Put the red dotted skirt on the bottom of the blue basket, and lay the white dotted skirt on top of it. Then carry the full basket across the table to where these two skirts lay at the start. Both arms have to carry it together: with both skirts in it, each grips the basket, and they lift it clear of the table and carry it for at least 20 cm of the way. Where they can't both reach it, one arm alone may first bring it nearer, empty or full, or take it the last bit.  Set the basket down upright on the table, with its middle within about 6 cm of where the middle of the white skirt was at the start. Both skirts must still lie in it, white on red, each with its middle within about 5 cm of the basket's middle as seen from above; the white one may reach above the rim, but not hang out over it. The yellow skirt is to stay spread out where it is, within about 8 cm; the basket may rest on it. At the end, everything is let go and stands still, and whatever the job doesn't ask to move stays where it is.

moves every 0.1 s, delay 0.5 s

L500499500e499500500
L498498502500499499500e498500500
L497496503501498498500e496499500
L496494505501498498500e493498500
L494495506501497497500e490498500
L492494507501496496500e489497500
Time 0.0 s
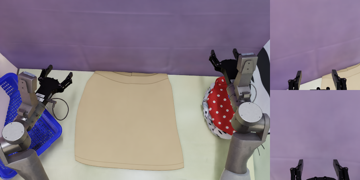C571 R576704356492525596600500508070e576732226 L434707339535527590593499464070e432733215

L491495507500495496500e487496501
L490497507499495496500e485496501
L489498507498495495500e484495501
L487501507497494494500e483494501
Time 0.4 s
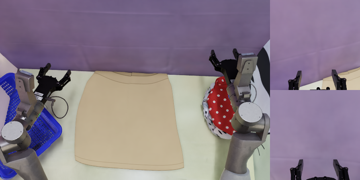C571 R576704356492525596600500508070e576732226 L432705341532524592595496468070e430733215

L487503507496493495500e482493501
L487507505494493495500e481492501
L487510504493493495500e481491501
L486513502492493496500e481491501
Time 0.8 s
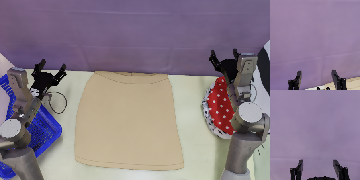C571 R576704356492525596600500508070e576732226 L428702344527522594596489475070e424731215

L487517500490494497500e480490501
L488520498489494497500e480489502
L488522496488494498500e481488502
L488524494487494499500e481488502
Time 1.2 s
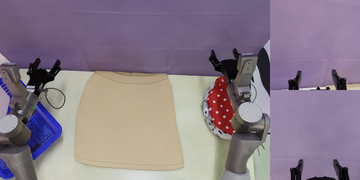C571 R576704356492525596600500508070e576732226 L422703347519526595597479487070e417728216

L488524491486495500500e482487502
L489524489486496501500e483487502
L489523487487496502500e484487502
L489522486487497503500e485487501
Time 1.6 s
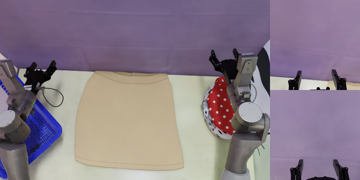C571 R576704356492525596600500508070e576732226 L417711346511540591596473500070e409724217

L489521484486497503500e486487502
L489519484487497503500e487488503
L490515485489498504500e488489502
L491513486490499504500e490490502
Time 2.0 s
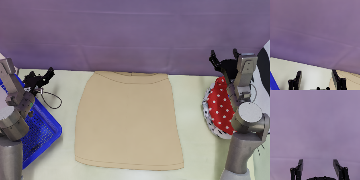C571 R576704356492525596600500508070e576732226 L413720342505556583596474512070e403719218

L492512487491500504500e491491501
L492510488492500503500e492492501
L493508490493500503500e494493501
L495505493495500503500e496495501
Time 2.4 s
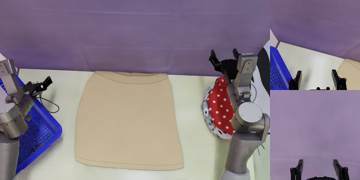C571 R576704356492525596600500508070e576732226 L409727335499570571596481520070e398715218

L498503496e498497500
Le499499500
hold
hold
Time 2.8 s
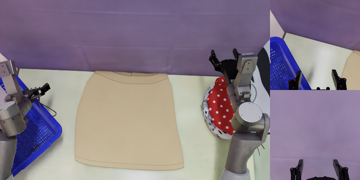C571 R576704356492525596600500508070e576732226 L405731331495578563597488522070e395712219

hold
hold
L495500500499496501500
L491501500499492501500
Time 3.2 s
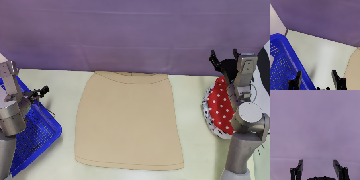C571 R576704356492525596600500508070e576732226 L405732330494579561597490522070e394711219

L486503502499488501500e486482504
L482504502499484502500e483478507
L480505500498485504500
L485505501498487502500
L489503502499489501500e482470509
L489502501499492502500e482467508
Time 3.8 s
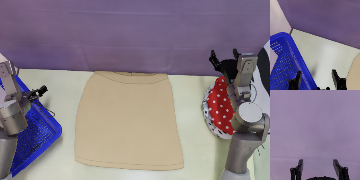C571 R576704356492525596600500508070e576732226 L402732330487579560594491532070e392708220

L491502500498494502500
L492502500499494501500
L493501501500494501500
L493501500499495501500e491478507
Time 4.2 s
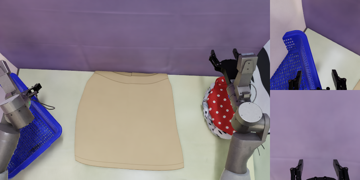C571 R576704356492525596600500508070e576732226 L395734330473580554586495551070e387701223

L493501500499496501500e492479507
L493500501500496501500
L495501501499495500500
L495501501499495500500e496484508
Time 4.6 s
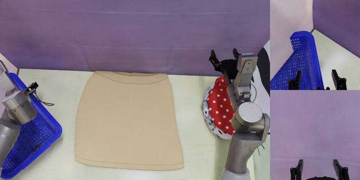C571 R576704356492525596600500508070e576732226 L392735330467580551581497558070e382692226

L493499501500496501500
L493500501500496501500
L494501500500495501500e498487507
L494500500500495501500e497485508
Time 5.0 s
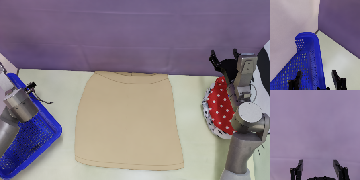C571 R576704356492525596600500508070e576732226 L390735330464580548578498563070e380686228

L494499501500496501500
L494500501499496500500
L496500501499497500500
L497498501
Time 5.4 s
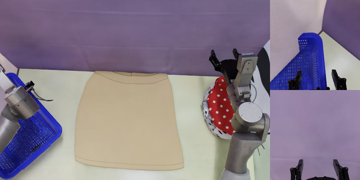C571 R576704356492525596600500508070e576732226 L388736330460580545574499567070e379682231

hold
hold
hold
hold
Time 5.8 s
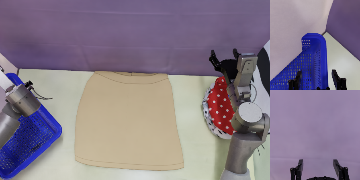C571 R576704356492525596600500508070e576732226 L386736330457580543571500571070e379678233

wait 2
L503502503
L506505506500502500500
L508508508500503500500
L507509507
L507511505500502499500
L505512504
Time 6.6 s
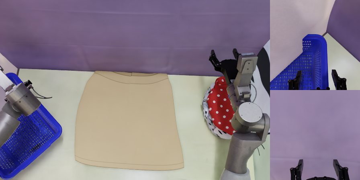C571 R576704356492525596600500508070e576732226 L386736331456579542570501571070e379678234

L503514502
L503515501
L502510500
L501509499
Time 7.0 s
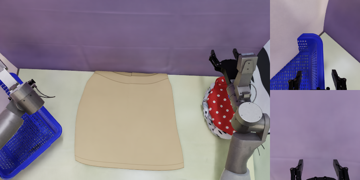C571 R576704356492525596600500508070e576732226 L389739333458580544572500569070e380680236

L501509500e499496501
L502510499e499496502
L500504500
L500504501
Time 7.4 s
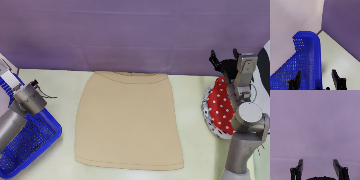C571 R576704356492525596600500508070e576732226 L389743334458580544573500569070e380681237

L499505501
L501508501
L501507500
L502504499
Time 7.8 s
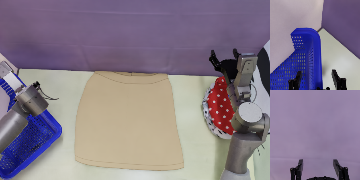C571 R576704356492525596600500508070e576732226 L390746334459580544573500569070e380681237

L501502500
hold
hold
L501502500
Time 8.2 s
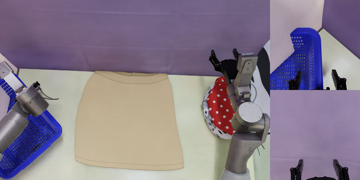C571 R576704356492525596600500508070e576732226 L389748334458580544573500569070e380681237

hold
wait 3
L500500500500501500460
L500500500500501500460
L499499499500500501460
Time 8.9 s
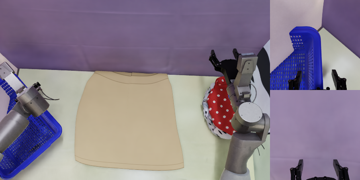C571 R576704356492525596600500508070e576732226 L389748334458580544573500569070e381681238

L500499499500500501461
L501500500500500500473
L501500500500500499477
L501500500500500499477
L501500500500500500477
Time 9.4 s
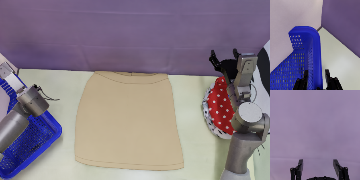C571 R576704356492525596600500508070e576732226 L389748334458580544573500568027e381681237

hold
hold
hold
hold
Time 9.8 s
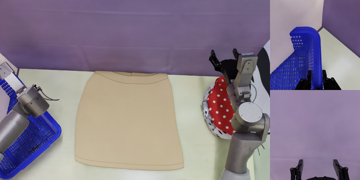C571 R576704356492525596600500508070e576732226 L389748334458580544573500568024e381681237

R502502496498498499466 L501491501
R504504493496495497466 L501483502
R508504490495493496476 L501470505501501500490
R509505488494493495494 L500461506502501500478
R509503490495495496500 L500466506502501500480
R508504489495494496500 L511473505501505501482
R508505487494492495500 L523476503501509501483
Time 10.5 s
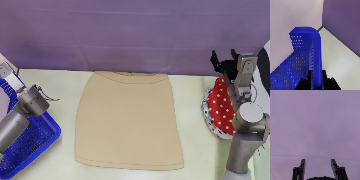C571 R576705355489528595599499511042e580731225 L390746334459580543573501568022e380680238

R509504490495494496500 L520479503501509501483
R509505490494494496500 L522488502501510501483
R508508488493493496500 L528495501501512501490
R510505491495494496500 L527497500501511501490
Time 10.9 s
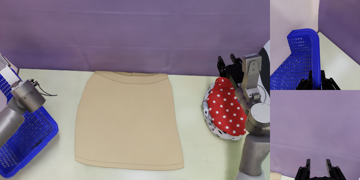C571 R578707351481536591598496522037e590728224 L393735335461580545576500565018e380678238

R509505490495494496500 L528498500500510501490
R509507488493493495500 L532498500500512501490
R509506490494494495500e528480495 L528497501501511500490
R509506490494494496500e527478494 L527497501501510501490
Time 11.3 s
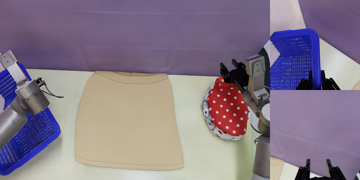C571 R581709346474545585594493532037e600724223 L404730336469580551585499553018e380676239

R510508488494493495500 L531497501501511501490
R509507490495494495500 L530498501500510500490e503499509
R508508489494493496500 L528497501501509501490e503499510
R508508487493492496500 L531496501501510501490
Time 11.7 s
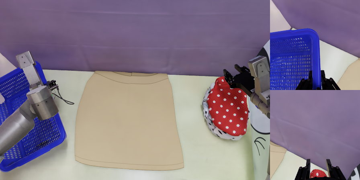C571 R583711341469554579590491542037e610717221 L417731335477580556592499539018e381678240

R510506490494494496500 L529497501501509500490
R509506490494494496500 L528497502501508501490
R508508488494493495500 L531497502501509501490
R508506490495494495500 L529497501501508500490
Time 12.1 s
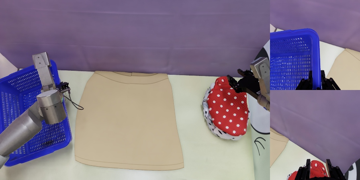C571 R586714337464561570585490552037e619709219 L429731335485580558597500526018e382679244

R508507490494493496500e514476498 L528497501501507501490e507500516
R509508488493492496500e514474499 L531497501501507501490e510499520
R510507490494495496500 L528496502501506500490
R508506491496495496500 L528497502501505500490
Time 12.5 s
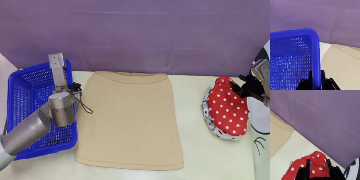C571 R589717332462569561579490561037e625701218 L442731334493580560599500513018e385681248

R507506491496494496500 L532498501501505501490
R507506492496496497500 L528498502501504501490e511486523
R506504494496497497500e506483500 L527496503
R506505494496496497500e506482500 L530496503501501501490
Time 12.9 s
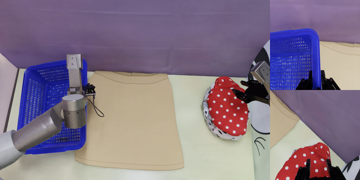C571 R591720327460576551572492569037e629693217 L454730334499580560600499503018e389682255

R507503496498497498500 L527496503
R505503496498498499500 L526496504
R503504495498497498500 L530497503
R503503496498498498500 L527495504
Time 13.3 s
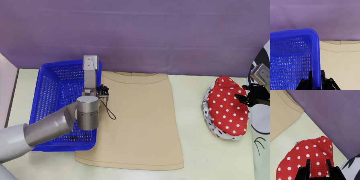C571 R593723324460581543567493574037e631688217 L467731333502580560600499498018e394679264

R504503496498498499500e503488500 L526496504
R505504496498497498500e504487500 L529498504
R506504496498498497500 L527501503
R504503496497498498500 L520503503501501502490
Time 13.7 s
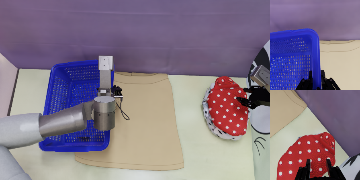C571 R595724322460583539563494577037e633684217 L480731332503580560600499497018e403671275

R504504495497497499500 L514507502
R503503497498497499500e502492501 L512507503501499502490
R503504496e502491500 L509509503e517494508
R505503497499499498500 L507510503501500503490
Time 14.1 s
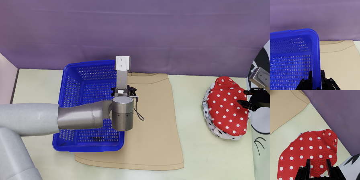C571 R596726320461585535560495580037e634681218 L492731332503580560600500496018e414665283

R504504496498498498500 L504509503
R502504496498497499500 L503509503501500502490
R502504497498498499500 L502511502500499502490
R503505496498498499500e502492501 L503512502e513497504
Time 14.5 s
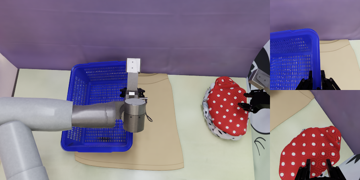C571 R597727318461587531557497582037e634679218 L497735332501580560600502496018e421664286

R503506496498498499500e502490500 L503513501500499502490e513496504
R506505496499498498500 L503512501
R503503499 L501508501
R502504498499499499500 L501509500500500501490
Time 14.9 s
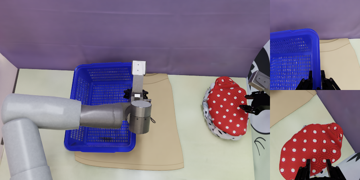C571 R598729316462588527555498584037e634678218 L499739332499579561600505496018e426664288

R502505498 L501510500
R502505497 L501511500499500501490e509498502
R502503498 L500507500e507496502
R502504498499499500500 L499505501500499501490
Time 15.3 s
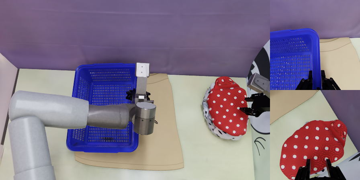C571 R599731315462589524552499585037e635676219 L501742333497579561600507496018e430663290

R501505498 L500507501
R501506498e501493501 L500509500500499502490
R501505499e501492500 L500507500
R503501500 L499505500
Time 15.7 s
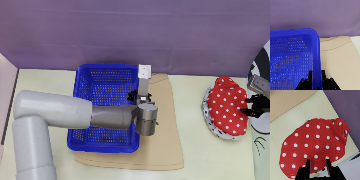C571 R600733314463590523551499586037e635676218 L502745332496579561600508495020e433664290

R501499501 L499504500
L499503500
L498503500
L498503500
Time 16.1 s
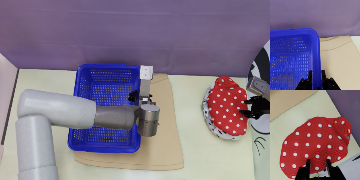C571 R600735313462590522550500586037e635675218 L502746333495578562599510496020e435663290

L498503500
L498503500
L498503500
L498503500
L498503500
L498503500
L498503500
L498503500
R497501500 L498502500499499500539
R493503499500501500500 L498502500499499500539
R491506499 L498501501500500500532
R492508498 L499499501500500500512
R493510498 L500493500
R494511498499501500500 L501487500
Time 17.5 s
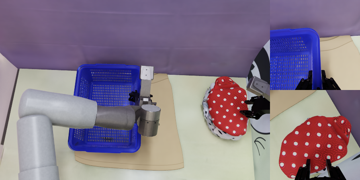C571 R600735313462590523551500586037e635674218 L503747332494579561599510496026e435664291

R496510498 L501481501
R497508498 L501480502
R498506499 L501482501
R498505499 L501485501
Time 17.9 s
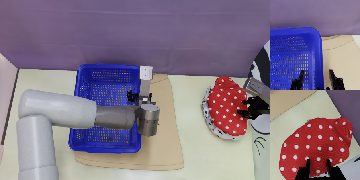C571 R597737314463590524552499586037e635675218 L502747332494579560599511496057e435663290

R498504499 L501488501
R499504499 L501492501
R499503499 L500493501
R499502499 L500492500e500490499
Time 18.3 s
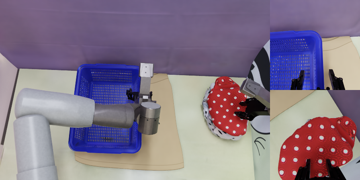C571 R596740313463590523553500585037e635675218 L502741332494579560599510496057e434661290

R499502499 L500490500e500489499
R499502499e501495501 L501489501
R499502499e501495501 L502493500
L501496501
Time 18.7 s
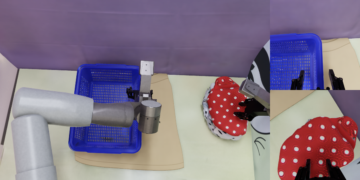C571 R596740313463590523553499585037e635675218 L502738332494579560599510496057e433659290

L501498500
L501498500
L501498500
L501498500
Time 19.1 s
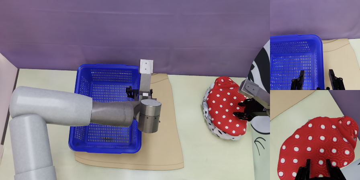C571 R596741313463590523552500585037e635675218 L502736332494579561599510496057e433657290

hold
hold
R500502501500500500464
R500504501500500500464
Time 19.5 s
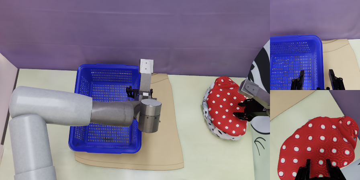C571 R596741313463590523552500585037e635674218 L502735332494579561599510496057e433656290

R500504500500500500476
R500503499500500500489
R500502499500500500490
R500501500500500500490
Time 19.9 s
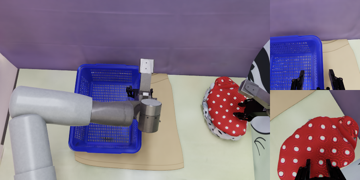C571 R596741313463590523552500585025e635674218 L502735332494579561599510496057e433656290

R499501500500500500490
hold
hold
hold
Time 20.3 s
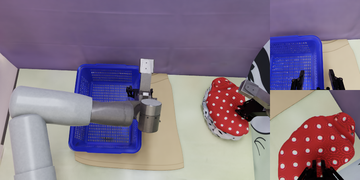C571 R596742313463590523553500585011e635674218 L502735332494579561599510496057e433656290

hold
R499493501501500502491 L489499497500500496500
R498485502501501504491 L478497494499500492500
R500480503502502505491 L466496493498499490500
R501479504503502504491 L463496491498500489500
R501479505503502504491 L462496491498500489500
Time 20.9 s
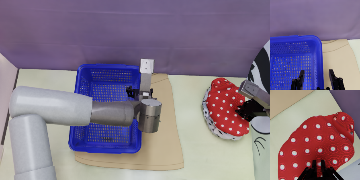C571 R596742313463590523553500585010e635674218 L502735332494579561599510496057e430656289

R500477505503501505491 L462497491498499490500
R500475505503502505491 L462497491498499490500e447514455
R502475506503503505491 L462497491498499489500e449517448
R502483505503501502491 L475500493498499493500
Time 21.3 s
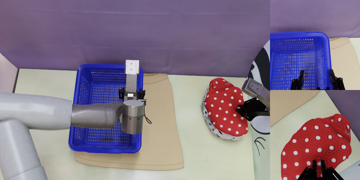C571 R595737313458587525554502584010e635673217 L492734329506581559600497495057e415656282

R501480505503501503491 L475500494499499494500
R500472505504502506491 L471499493499500491500
R501468506504503507491 L462500493498498491500
R499465507504504507491 L467501494498498493500
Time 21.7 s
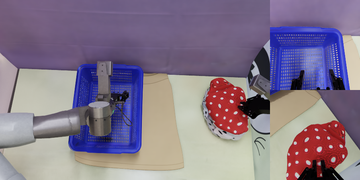C571 R594729314452583528556504583010e636671215 L478732326518581556598481495057e395659267

R495461507504504508491 L473500495499499494500
R493459508505503508491 L475500496499499495500
R486463508505503508491 L478500497499499496500
R479466508504503507491 L481501499500499497500
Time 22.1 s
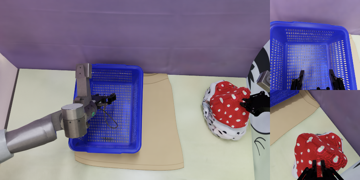C571 R594721315448579532558505582010e636669214 L467732323527580554595471495057e383661251

R475468506503502507491 L483501499500499497500
R484478504503501504491 L488502499
R480486504502501502491 L489502500500498499500
R470488504501501503491 L489502499499499498500
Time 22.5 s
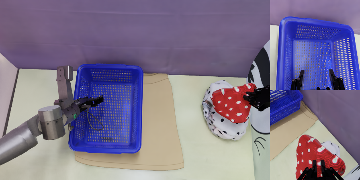C571 R590708318440571538561509579009e636667212 L459732321534578552593463495057e378663236

R461485503502500504491 L486502498
R476488502 L489502500
R476492502 L491501501500499499500
R470494504500500500491 L490501500500500498500
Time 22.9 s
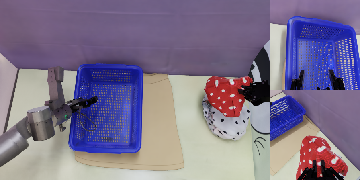C571 R583701320438567541564512576009e636668213 L455731321536577553592460496057e377663230

R460493502 L486502500500499498500
R473492502 L490502500
R474493502501499502492 L491503500
R469494504 L491503499499499499500
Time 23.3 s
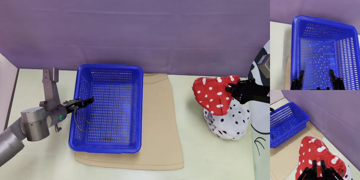C571 R572699321437565543564513576009e636671217 L452732320538577551591458496057e376664226

R460493502 L489503499
R474493501 L491503499
R474493502500499502492 L492503499500500499500
R469494504 L491503499
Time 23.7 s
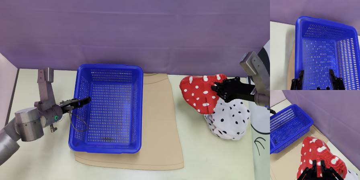C571 R560699322436565541564515575009e634676224 L449732320539576552590456496057e376664223

R460493502e488505526 L488504499499499499500
R474493501e496494515 L491504500
R476494502501499501491 L491504500
R470494504500501501491 L491504499
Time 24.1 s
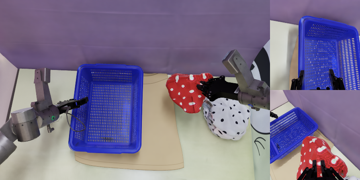C571 R549699322436565541564516575009e631680231 L447732320541575551589455495057e376664221

R461495502 L489504499500499499500
R473493501e493494517 L491503499
R474493501500499502491e494488516 L491504499
R472494505 L491504499
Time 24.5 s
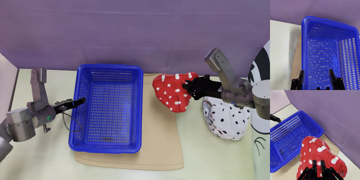C571 R537698323435565540564517575010e627683240 L444732320542575551589454496057e376664219

R462494504 L489505499499499499500
R475495502 L491504499e500495498
R475495502499500501491e492487516 L491505500e500495499
R470495505e488483520 L490506499
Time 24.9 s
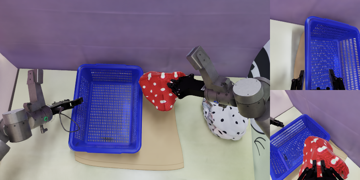C571 R525698324435565539564519575010e622685248 L442733319542575552588453496057e376664217

R463494504500500501491 L489505500
R476494503 L492503500
R476496502 L495503500
R470495505e483487518 L496502499
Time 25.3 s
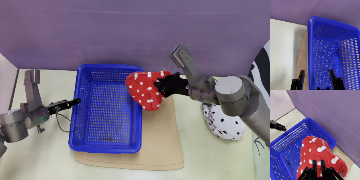C571 R513698325434565538564521574010e616684256 L440733319543574551588452496057e376664216

R461495502499499502491e478485522 L496502499
R477495504 L497502500
R478501504500501500491 L497502500
R472507505 L498502500
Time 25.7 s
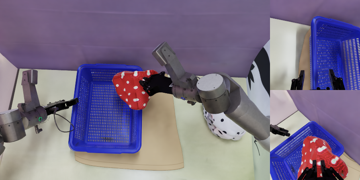C571 R502698326434565538564521574010e610681263 L438734319543574551588452496057e376663216

R464510501500500499491
R479506502e484494510
R487513502500500498491e490497506
R490523505501501497491
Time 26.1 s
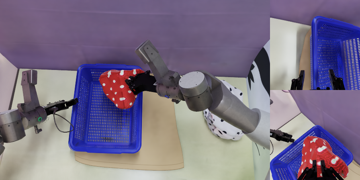C571 R491699327434565538564523573010e603679269 L437734319543575551588452497057e376663215

R486531502500501496491
R491520501
R496519502500501498491
R500526503501501497491
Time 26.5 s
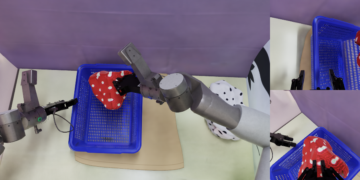C571 R481704327436567537565521573010e595679274 L437735319543575551588452497057e376663215

R500536500500501495491
R499522501500501497491
R499521502501501497491
R500527503501501496491
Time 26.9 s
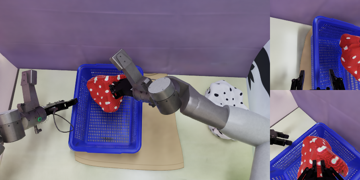C571 R478714328439570538566518573010e591682275 L437735319542575551588452497057e376663215

R500534500500501495491
R500527492502501496491
R500523484503500496491e498518493
R498515478502499498491e499517493
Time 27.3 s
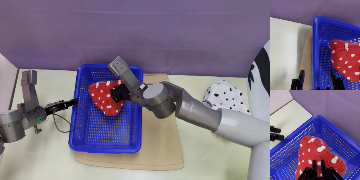C571 R478726328444573539568514572010e589685274 L437735319543575551588452497057e376663215

R498509479501500499491
R499504483502500499491
R499505485502500499491
R499505487502500499491
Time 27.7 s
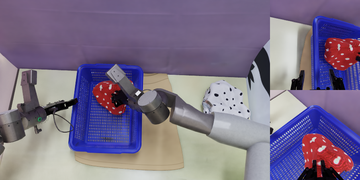C571 R478739325450576541569507572010e588689273 L437735319542575551588452497057e376663215

R500506489502500499491
R499507491502500499491
R499508492502500498491
R499508493502500498491
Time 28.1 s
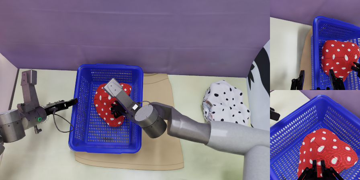C571 R478742317451576543569503572010e587694271 L437735319542575551588452497057e376663215

R499508494502500499491
R499509495503500499491
R499509496503500498491
R499505497
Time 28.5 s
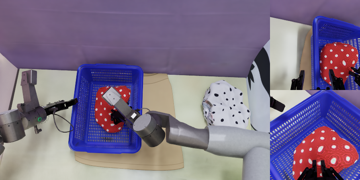C571 R478746313454577545569499572010e587696270 L437735319542575551588452497057e376663215

R499504499e498507496
R500504500502501500491e498507496
R500506498
R499502499
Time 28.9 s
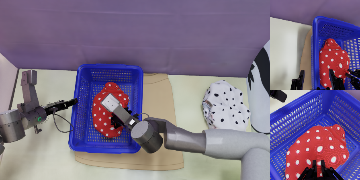C571 R478750311456576547569495572010e586698270 L437735319542575551588452497057e376663215

R499502499501500499491
R499503499
R500506498502500499491
R501504501
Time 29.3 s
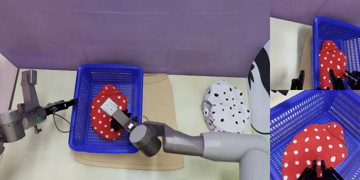C571 R478752310457576549569493572010e585700269 L437735319542575551588452497057e376663215

R500501501
R500498502
R500498502
R500498502
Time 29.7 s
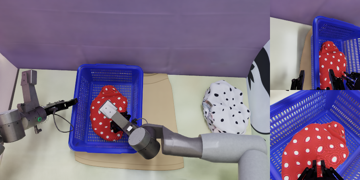C571 R477754309458576550569491572010e585701268 L437735319542575551588452497057e376663215

R500498502
R500498502
R500499502
hold
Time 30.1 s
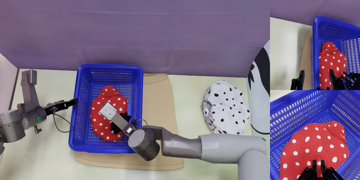C571 R477755308458576550569491572010e585701268 L437735319542575551588452497057e376663215

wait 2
R500499501500500500527 L502503502
R500499501500500500527 L504506505
R500500500500500500522 L506509506
R500501499499500500506 L507509506
R501492500 L506509505
R501483502 L506509505
R502470505 L505508504
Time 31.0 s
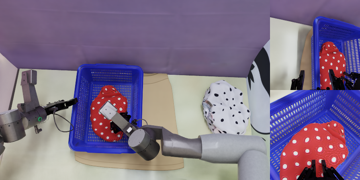C571 R477754309458575550569491572031e585701268 L437736320542575552588452497058e376663217

R503464505 L505506504
R503462505 L505505504
R506463505 L505505503
R509463505e505488504 L504506503
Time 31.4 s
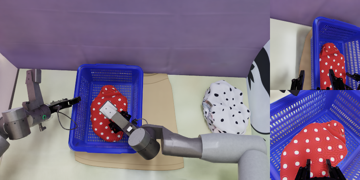C571 R478751309458576549569492572036e585700269 L439739323542575552588452497058e376663221

R510463506 L504506503
R519472505500500500500 L505506504
R530481504 L505506504
R535487504499500499500e533478494 L504506504
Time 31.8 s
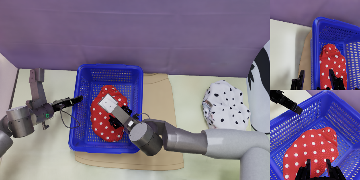C571 R479738310458576549569492572036e586696271 L441741324542574551588452497058e376664224

R536493502e534478491 L504505503
R538497504500500498500 L504505503
R539502501498500498500 L505505503
R523500501 L503504502
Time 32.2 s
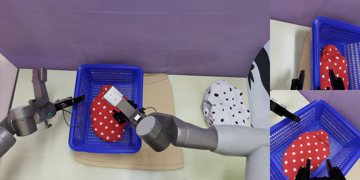C571 R487727312458577549569492572036e592690271 L442744326542575551588452497058e376664227

R524500502 L502502500
R530501500499499500500e527486482
R539503501e532482476
R525501502
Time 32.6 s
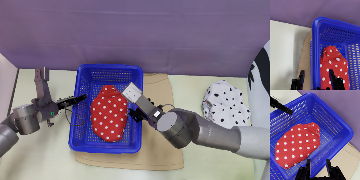C571 R501726312459579546568493573036e605684266 L443745327542575552588452497058e377664229

R525501501499500498500
R530502499
R539502503499500499500
R524502500
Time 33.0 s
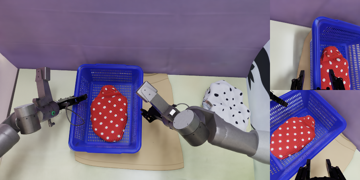C571 R512726312458579545568494573036e614681259 L443746327542575551588452497058e377664230

R525502501499501499500e513486484
R530502499498500499500e516483478
R540502502
R525501502
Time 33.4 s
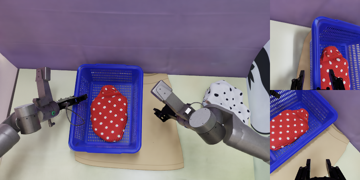C571 R524727312459581543567495574036e622677251 L443746327542575551588452497058e377664230

R524503501499500499500
R530503500498499499500
R540504502
R525502502
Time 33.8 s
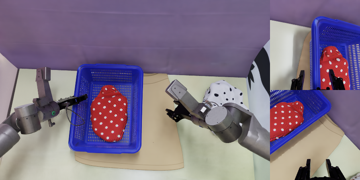C571 R535728312460582541567495574036e628672243 L444746327542575551588452497058e377664230

R525504501498501499500
R530504500
R540505503499501499500
R525503501
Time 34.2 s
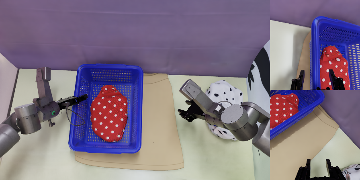C571 R546729312460583539566496575036e632670234 L444746327542575551588452497058e377664230

R525504501498501499500
R530504500
R535505503
R532506501499501499500
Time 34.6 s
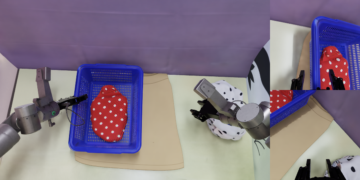C571 R557731312461584538566497575036e634668227 L444746327542575551588452497058e377664230

R531506500498500499500
R528505501
R524505502
R519505501499501499500
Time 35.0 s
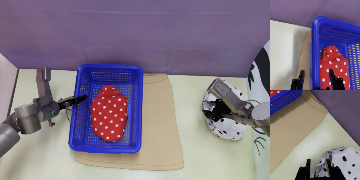C571 R568732313461585536566498575036e636666221 L444746327542575551588452497058e377664230

R517505500
R515505500
R515505500499500500500
R514505499
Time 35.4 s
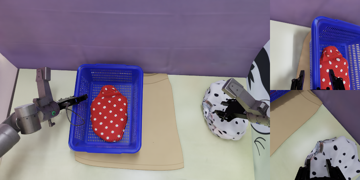C571 R579734313462585535565498576036e636666217 L444746327542575551588452497058e377664230

R513505499
R512506499
R512506499499500499500
R512507499
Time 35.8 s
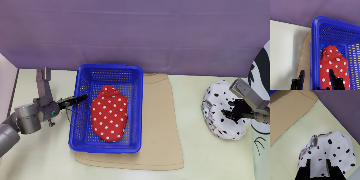C571 R585735313462586534565499576036e636665215 L444746327542575551588452497058e377664230

R512507499
R508505499
R506505499
R506505499
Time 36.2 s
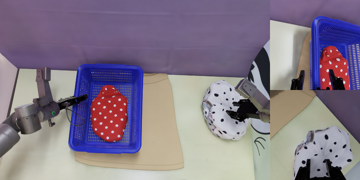C571 R590737313463586534565499576036e636665214 L444746327542575551588452497058e377664230

R507506498498500500500
R506506499
R505507500
R504507499
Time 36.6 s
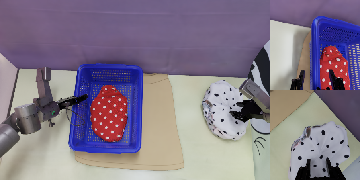C571 R593738313463587534565499576036e636665214 L444746327542575551588452497058e377664230

R503506498
R501504499
R501502499
hold
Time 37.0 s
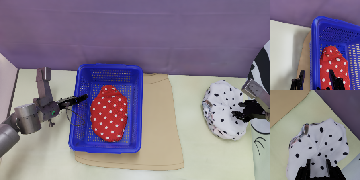C571 R595740313463587533566500576036e636665214 L444746327542575551588452497058e377664230

hold
hold
hold
R500505499 L500500500500500500460
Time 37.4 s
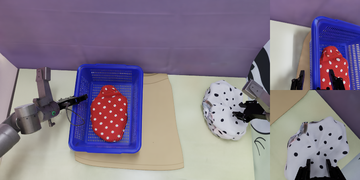C571 R596741313463587532566500575036e636666214 L444746327542575551588452497058e377664230

R500508500 L500500500500500500460
R501509500 L500500500500500500460
R500508501 L500500500500500500474
R500507501 L500500500500500500483
R500507500 L500500500500500500483
R500507500 L500500500500500500483
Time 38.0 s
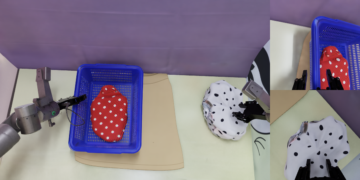C571 R596743313463587532565500576036e636666215 L444746327542575551588452497026e377664230

R500506500 L500500500
R500503500
R500501501 L500500501
L500500501
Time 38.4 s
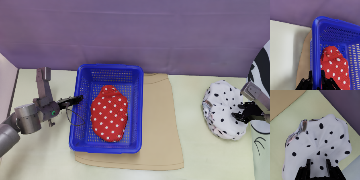C571 R597746313463587532565500576036e636666215 L444746327542575551588452497018e377664230

L500500500
hold
hold
R499502500500501500464
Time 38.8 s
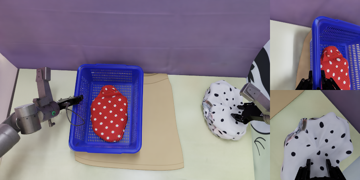C571 R597747313463587532565500576036e636666216 L444746327542575551588452497018e377664230

R499504500500501500464
R499504499500500500477
R499501499500499500491
R499500499500500500491
R500500500500500500491
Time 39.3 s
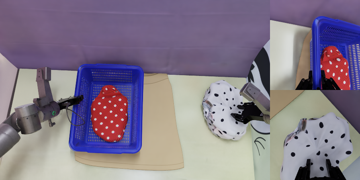C571 R597747314463587533566500575024e636666216 L444746327542575551588452497018e377664230

hold
hold
R499493500501500501491
R499485501501501502491
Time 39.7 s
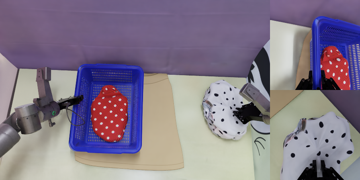C571 R597748313463587533566500575010e636666215 L444746327542575551588452497018e377664230

R499476503502502504491
R499472505503502504491
R499468505504503504491
R499465505504503505491
R499460505504503506491
R499456506504504506491
R498448508506504507491
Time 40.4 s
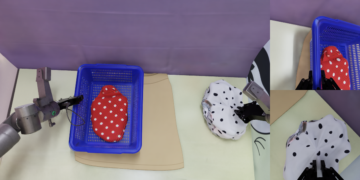C571 R596742314460585535567502574010e636666213 L444746327542575551588452497018e377664230

R498441508507504508491
R496438508507505508491
R493437508507505508491
R481442509506505508491
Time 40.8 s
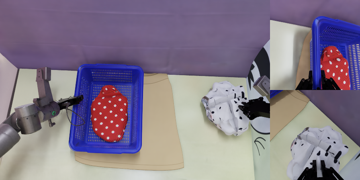C571 R596728315455580540571504570010e636664209 L444746327542575551588452497018e377664230

R472447509505505507492
R465464506503502505492
R464477504503500503492
R463485503501500502492
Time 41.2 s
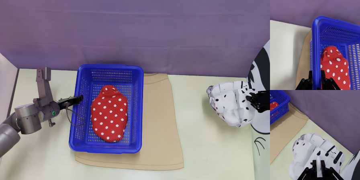C571 R593705317449571549575508566009e636664206 L444746327542575551588452497018e377664230

R476489501
R475493501
R469495503501501501492
R459495501
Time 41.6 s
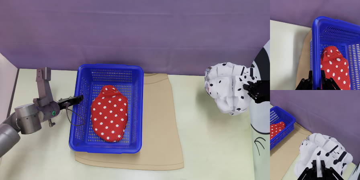C571 R582691320447565554578512562009e636663208 L444746327542575551588452497018e377664230

R474497500
R474498500500499501492
R469498502
R460498500499499501492
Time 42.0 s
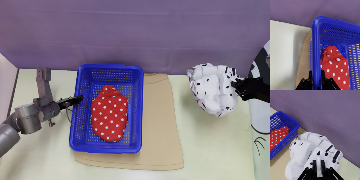C571 R570689321446564555578513561009e636663212 L444746327542575551588452497018e377664230

R473497500e496505520
R473497501e495506521
R468499502
R459499500499499501491
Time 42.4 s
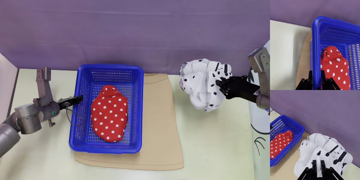C571 R559689322446564555578515560009e636663219 L444746327542575551588452497018e377664230

R473497500
R473497500
R468497502500500501491
R460497500
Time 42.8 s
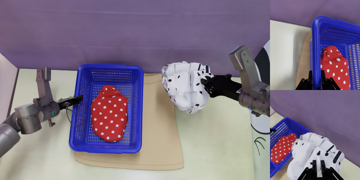C571 R547689323446564554578516560010e634664228 L444746327542575551588452497018e377664230

R474497500
R474497501500500501491
R468497503
R461497501500500501491
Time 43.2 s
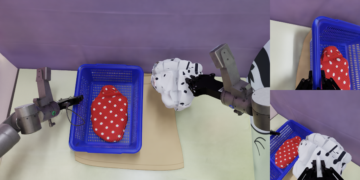C571 R535689323445565553578518559010e631664237 L444746327542575551588452497018e377664230

R475497501
R475497501500499501491
R469497503
R461497502499500501491
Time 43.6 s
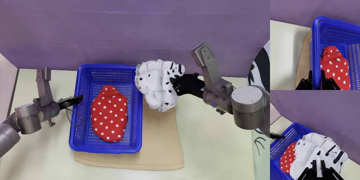C571 R523689324445565553579519559010e626664247 L444746327542575551588452497018e377664230

R474497501e481504520
R475497501e480506518
R469498502500501502491
R461498501
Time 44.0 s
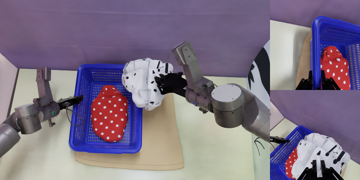C571 R512689325444564552578520559010e620664257 L444746327542575551588452497018e377664230

R475499501
R475502500499500500491
R470504503
R462506501e464510519
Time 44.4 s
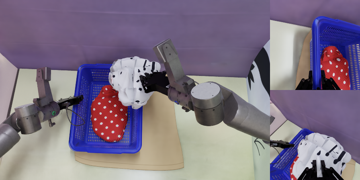C571 R500688325444564553579521558010e611665265 L444746327542575551588452497018e377664230

R476503502500500500491e476511512
R482513500498500499491
R484523502499502498491
R480531501499501497491
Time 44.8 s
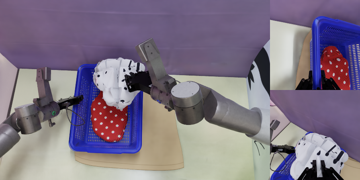C571 R488690326444565552579523557010e602665272 L444746327542575551588452497018e377664230

R487520499
R495521500500501498491
R499528502501502497491
R500538499499501495491
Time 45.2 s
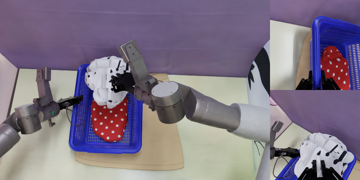C571 R480696327446566552580522556010e593669277 L444746327542575551588452497018e377664230

R500536498500501495491
R500535498500501496491e493520498
R500526490501501496491e494517498
R500517483501501496491
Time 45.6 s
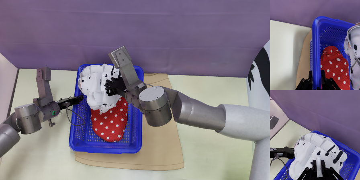C571 R477706327449568552581519555010e588673278 L444746327542575551588452497018e377664230

R498509481502499497491
R498507483502499497491
R499506485501500497491
R499505485501500497491
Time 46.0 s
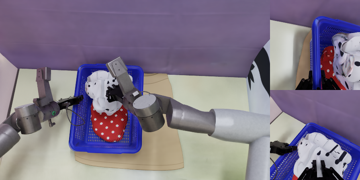C571 R477720326455571553584513553010e586678278 L444746327542575551588452497018e377664230

R499505487501499498491e497492503
R498506487501499498491e497489504
R500505490502499497491
R499506490502499497491
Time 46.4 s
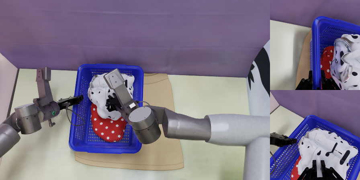C571 R477723319458572555584508554010e584680278 L444746327542575551588452497018e377664230

R499507492501500497491
R499507491501500497491e492488504
R499505494e495483505
R499503496501499498491
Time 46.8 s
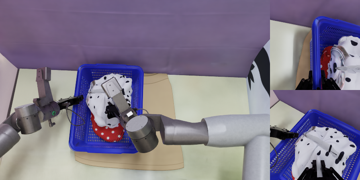C571 R477726314460573555584505554010e582678279 L444746327542575551588452497018e377664230

R499503496501499498491
R500505495500500498491
R500503497e495486503
R499504496500500498491e494483504
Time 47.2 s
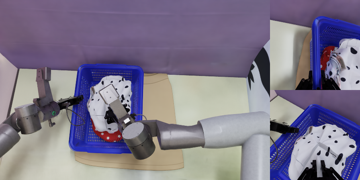C571 R477729311463574556584501554010e580676280 L444746327542575551588452497018e377664230

R500503497502499497491
R500504496
R500503498
Re497492501
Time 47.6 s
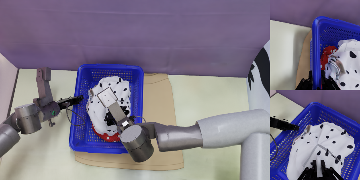C571 R477731309465575556584500554010e578674281 L444746327542575551588452497018e377664230

Re497491501
R499498500
R499498500
hold
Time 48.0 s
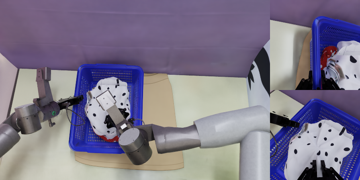C571 R477733309466575557584497554010e577670281 L444746327542575551588452497018e377664230

hold
R500499500500500500531
R500499500500500500531
R500500499500500500525
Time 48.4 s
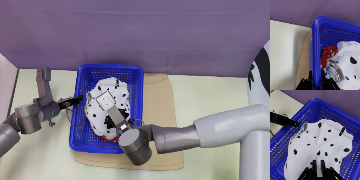C571 R477733308466575557584497554010e576669282 L444746327542575551588452497018e377664230

R500500499500500500507
hold
hold
hold
hold
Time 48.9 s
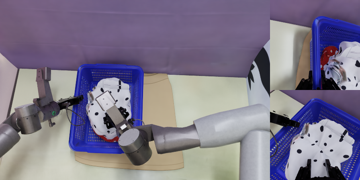C571 R476733308466575557584497554039e576669282 L444746327542575551588452497018e377664230

hold
R501492501
R502484502
R509472508499504502500
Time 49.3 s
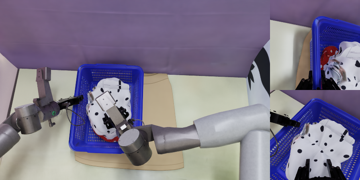C571 R476732308466575557584497554039e577668282 L444746327542575551588452497018e377664230

R517466511497507503500e516475498
R523477514496511505500e521481496
R526489517496515507500
R529500514493516507500
R529502513493516508500
R529502513493516508500
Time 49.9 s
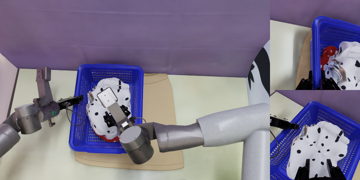C571 R480724309468577555586500550039e580665281 L444746327542575551588452497018e377664230

R529503512493516507500
R527502512494515507500
R525502511494513507500
R520506510494511505500
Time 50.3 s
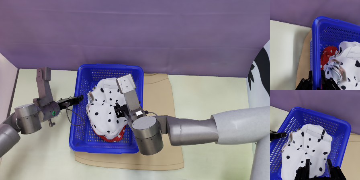C571 R491722315471578556594513530039e588663279 L444746327542575551588452497018e377664230

R515510509496509504500
R509516508497506503500
R506518507498504502500
R503519505499503501500
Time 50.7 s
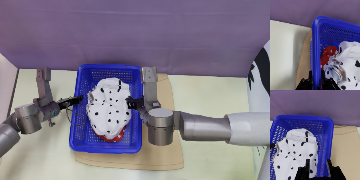C571 R501722319475580554597524508039e596666276 L444746327542575551588452497018e377664230

R501518504
R499517502
R499515502
R498514502
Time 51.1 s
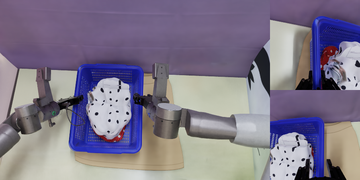C571 R505727322476581553596529498039e599669274 L444746327542575551588452497018e377664230

R498513502
R498513502
R499513502
R499513502e498512499
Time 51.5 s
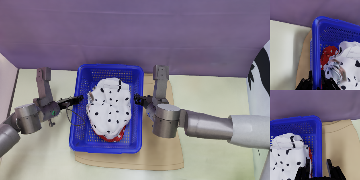C571 R505733323476581553596529497039e598672274 L444746327542575551588452497018e377664230

R498513502e497512499
R499509501
R499508501
R499508502
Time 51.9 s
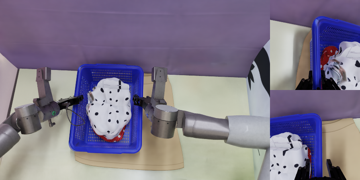C571 R504738324476581553596529497039e597674274 L444746327542575551588452497018e377664230

R499509501
R499508502
R499509502
R500509502
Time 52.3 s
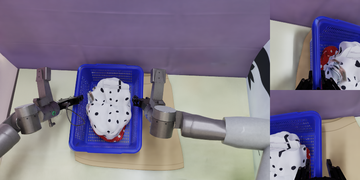C571 R504741324476581553596529497039e596677274 L444746327542575551588452497018e377664230

R500506501
R500503501
hold
hold
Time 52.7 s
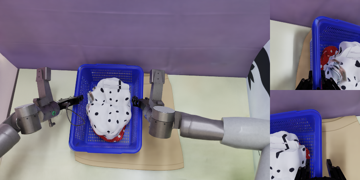C571 R503744325477581553596529497039e595678274 L444746327542575551588452497018e377664230

hold
hold
hold
hold
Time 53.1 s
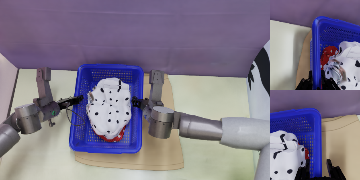C571 R503746325477581553596529497039e595679274 L444746327542575551588452497018e377664230

R500500500500500500461
R500500500500500500461
R500500500500500500474
R501500500500500500483
R501500500500500500483
R501500500500500500483
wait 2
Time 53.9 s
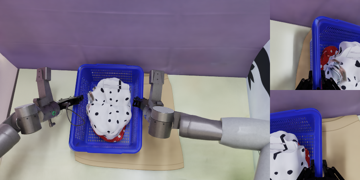C571 R503746325476581553595530497018e595679274 L444746327543575551588452497018e377664230

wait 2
R501494500 L500494501
R502488500 L501488501
R509474501 L508474502
R515465501500500499490 L514464502
R525471502501501498490 L524470503
R533482502501501497490 L531481503
R532491500 L531490502
R533494500500500498490e525500483 L532493503
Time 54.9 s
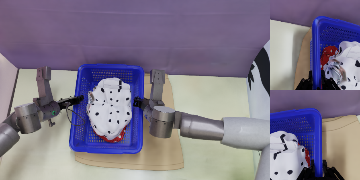C571 R505742324476582552595530497018e598677273 L445742326543576550588452498018e377664231

R536497500500500498490e526501480 L534496502
R533500499500501498490 L532498501
R533500499500501498490 L532499501
R536500499501500497490 L535499501
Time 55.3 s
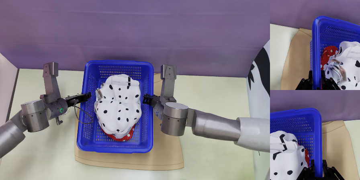C571 R515734324479582552596527497018e606673269 L456734326543575550588452498018e378664235

R534499500 L532498501e511512525
R533499499500500498490 L532498501e512516525
R536499499500501497490 L535500501
R534499500 L533499501
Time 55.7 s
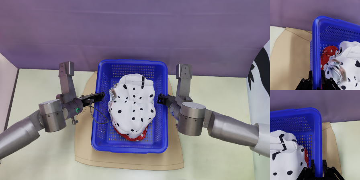C571 R529733324481583552597524496018e615672261 L469734326542575551588452497018e381665245

R534499500500501498490 L533499501
R537499500500500497490 L536498501
R534500500500500497490e513502475 L533498501e521519523
R535500499500501497490e512503475 L534498501500501500490e522523520
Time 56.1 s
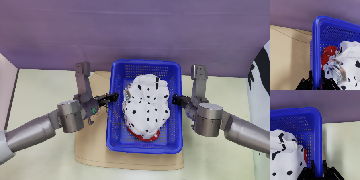C571 R542733323484583553598521497018e623670252 L483734325542575551588452497018e386668256

R537501499 L536499501
R535501500500501497490 L534498501
R535500500500501497490 L534497502
R538499500500501497490 L537496502e530520517
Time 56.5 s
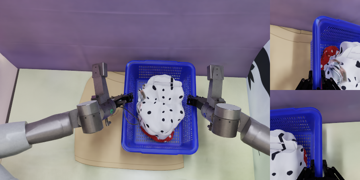C571 R555733323486584553598518497018e629668242 L496734325542575551588453497018e394672266

R536500500 L535496502e529521514
R536500500500501497490 L535497501
R538500500500501497490 L537497501
R536500501501501497490 L535496502502501499490
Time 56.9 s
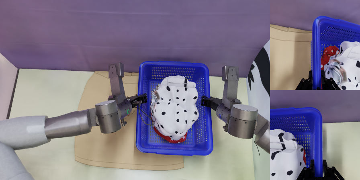C571 R568733322488584552599516497018e633668232 L509734324542576550588453498018e405679275

R536500500500501497490 L535496502
R538500500500501497490 L537496501e534509510
R532500500500501497490 L531495501e529508507
R529500500 L528496501
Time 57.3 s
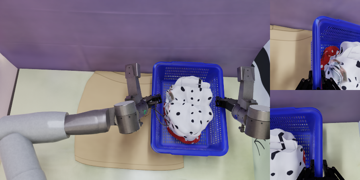C571 R582733321491585552599513497019e635667224 L522735324542576550588453497018e417684281

R530499501500501497490 L529495502
R528500500 L527495502
R524500500 L523496502
R521502500 L519498502
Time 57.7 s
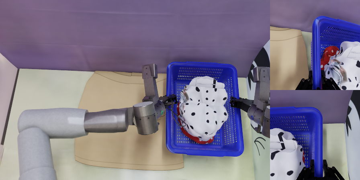C571 R595733321493585552599510496020e636665217 L535735324542576550588453496018e429687285

R519504500500501498490 L518499502
R516507500 L515502502
R514508500 L513503501
R512510500 L511505501
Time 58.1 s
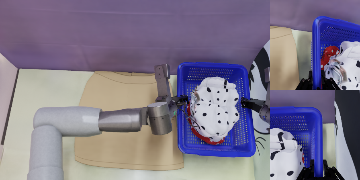C571 R604733320495585552600508496020e636665213 L544735323542576550588453496018e438688286

R511511499500500498490 L510506501
R509512499 L508508501
R508513499 L507508500
R507514499 L506509501
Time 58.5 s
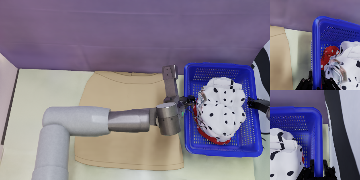C571 R610735321496585553600507496020e637665211 L550737323542576550588453496018e444689287

R506514500 L505509501
R504509500 L503504501
R504508500 L503503501
R504508500 L503503502
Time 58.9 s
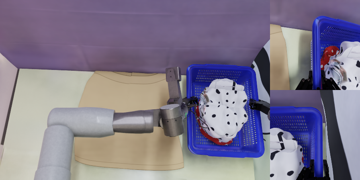C571 R612739320497585553600506496020e637665211 L552741323542575550588453496018e446690286

R504510499 L503505501
R504507500 L503502501
R504506500 L503502501
R504507500 L503502502
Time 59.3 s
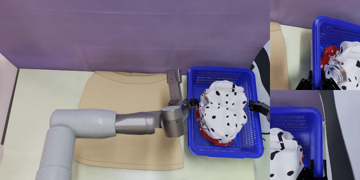C571 R613742321497585553600506496020e636665211 L553744323542575550588453496018e447692286

R503508500 L502504501
R503506500 L502501501
R503503500 L502498501
R503502500 L502497502
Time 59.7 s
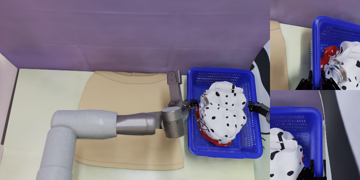C571 R614744320497585553600506496020e636665211 L554746323542575550588453496018e448693285

R503502500 L502497502
R503502500 L502497502
R503502500 L502497501
R502502499 L501498501
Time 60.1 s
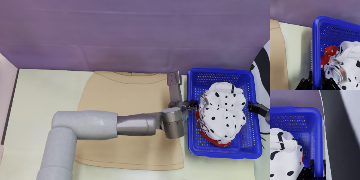C571 R614746320497585553600506496020e636665212 L554748323542575550588453496018e448693285

R502501499 L501498501
L501498501
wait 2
R501501499499500499522 L500499501500500499524
R501501499499500499522 L500499501500500499524
R497499502500500501518 L498502499499500501520
R494496503 L499505496499501501505
R494497503 L500504496
R496497502 L500503497
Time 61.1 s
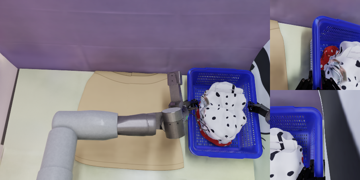C571 R615747320499585552600504495023e636666212 L555747324544574551588452496021e448693285

R497498502 L499502498
R498498501 L499502499
hold
R499494500 L496495495
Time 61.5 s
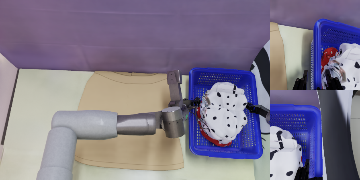C571 R615747320499586552600504495041e636666212 L555746324543574551588452495041e448693285

R500488500 L493488491
R501474500 L484473487
R501463500 L475462484
R492457501 L466460492
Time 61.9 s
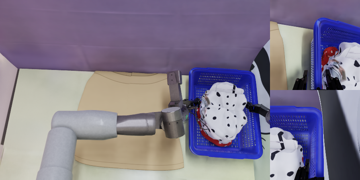C571 R615747320498585552600505495041e636665212 L554747324543575551588452495041e447693285

R483457500 L461464500
R481466499 L470475505
R487476500 L484485504
R490484499 L492492501
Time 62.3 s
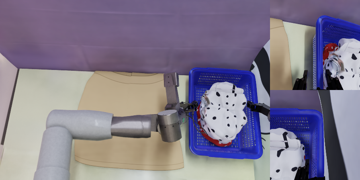C571 R614738320498586551600505496041e637665211 L547739318543575550588453496041e441691286

R492487500 L494493501e494490502
R494490500 L495494501e495489502
R496493500 L496495503
R496494499 L498497502
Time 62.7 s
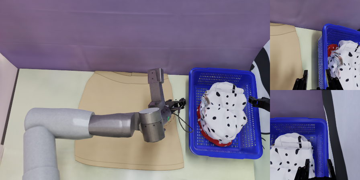C571 R608725319498586552600505495041e637664210 L536730318543575550588452496041e430686286

R496494499 L500498501
R496494500 L500498501
R496494500 L500498501
R497495500 L500498501
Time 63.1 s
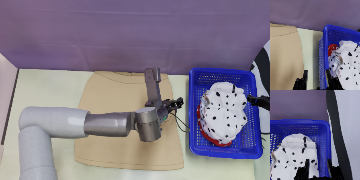C571 R605721319498586552600505495041e637664211 L534728318543575550588452496041e428684286

R499497500
hold
hold
hold
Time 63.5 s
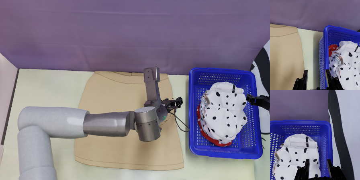C571 R604719319498586552600505495041e637664211 L534728318543575550588452496041e428684286

hold
hold
hold
hold
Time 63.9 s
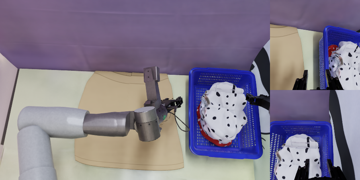C571 R603718319498585552600505495041e637664211 L534728319543575550588452495041e428684286

hold
hold
hold
hold
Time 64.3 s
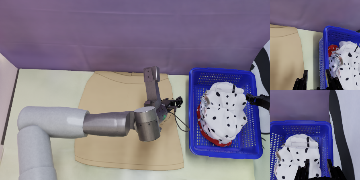C571 R603718319498585552600505495041e637664211 L534728319543575550588452495041e428684286

hold
hold
hold
hold
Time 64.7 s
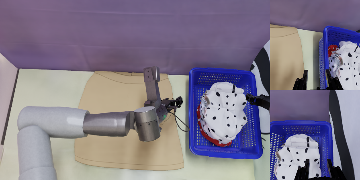C571 R603718319498585552600505495041e637664211 L534728319543575550588452495041e428684286

done
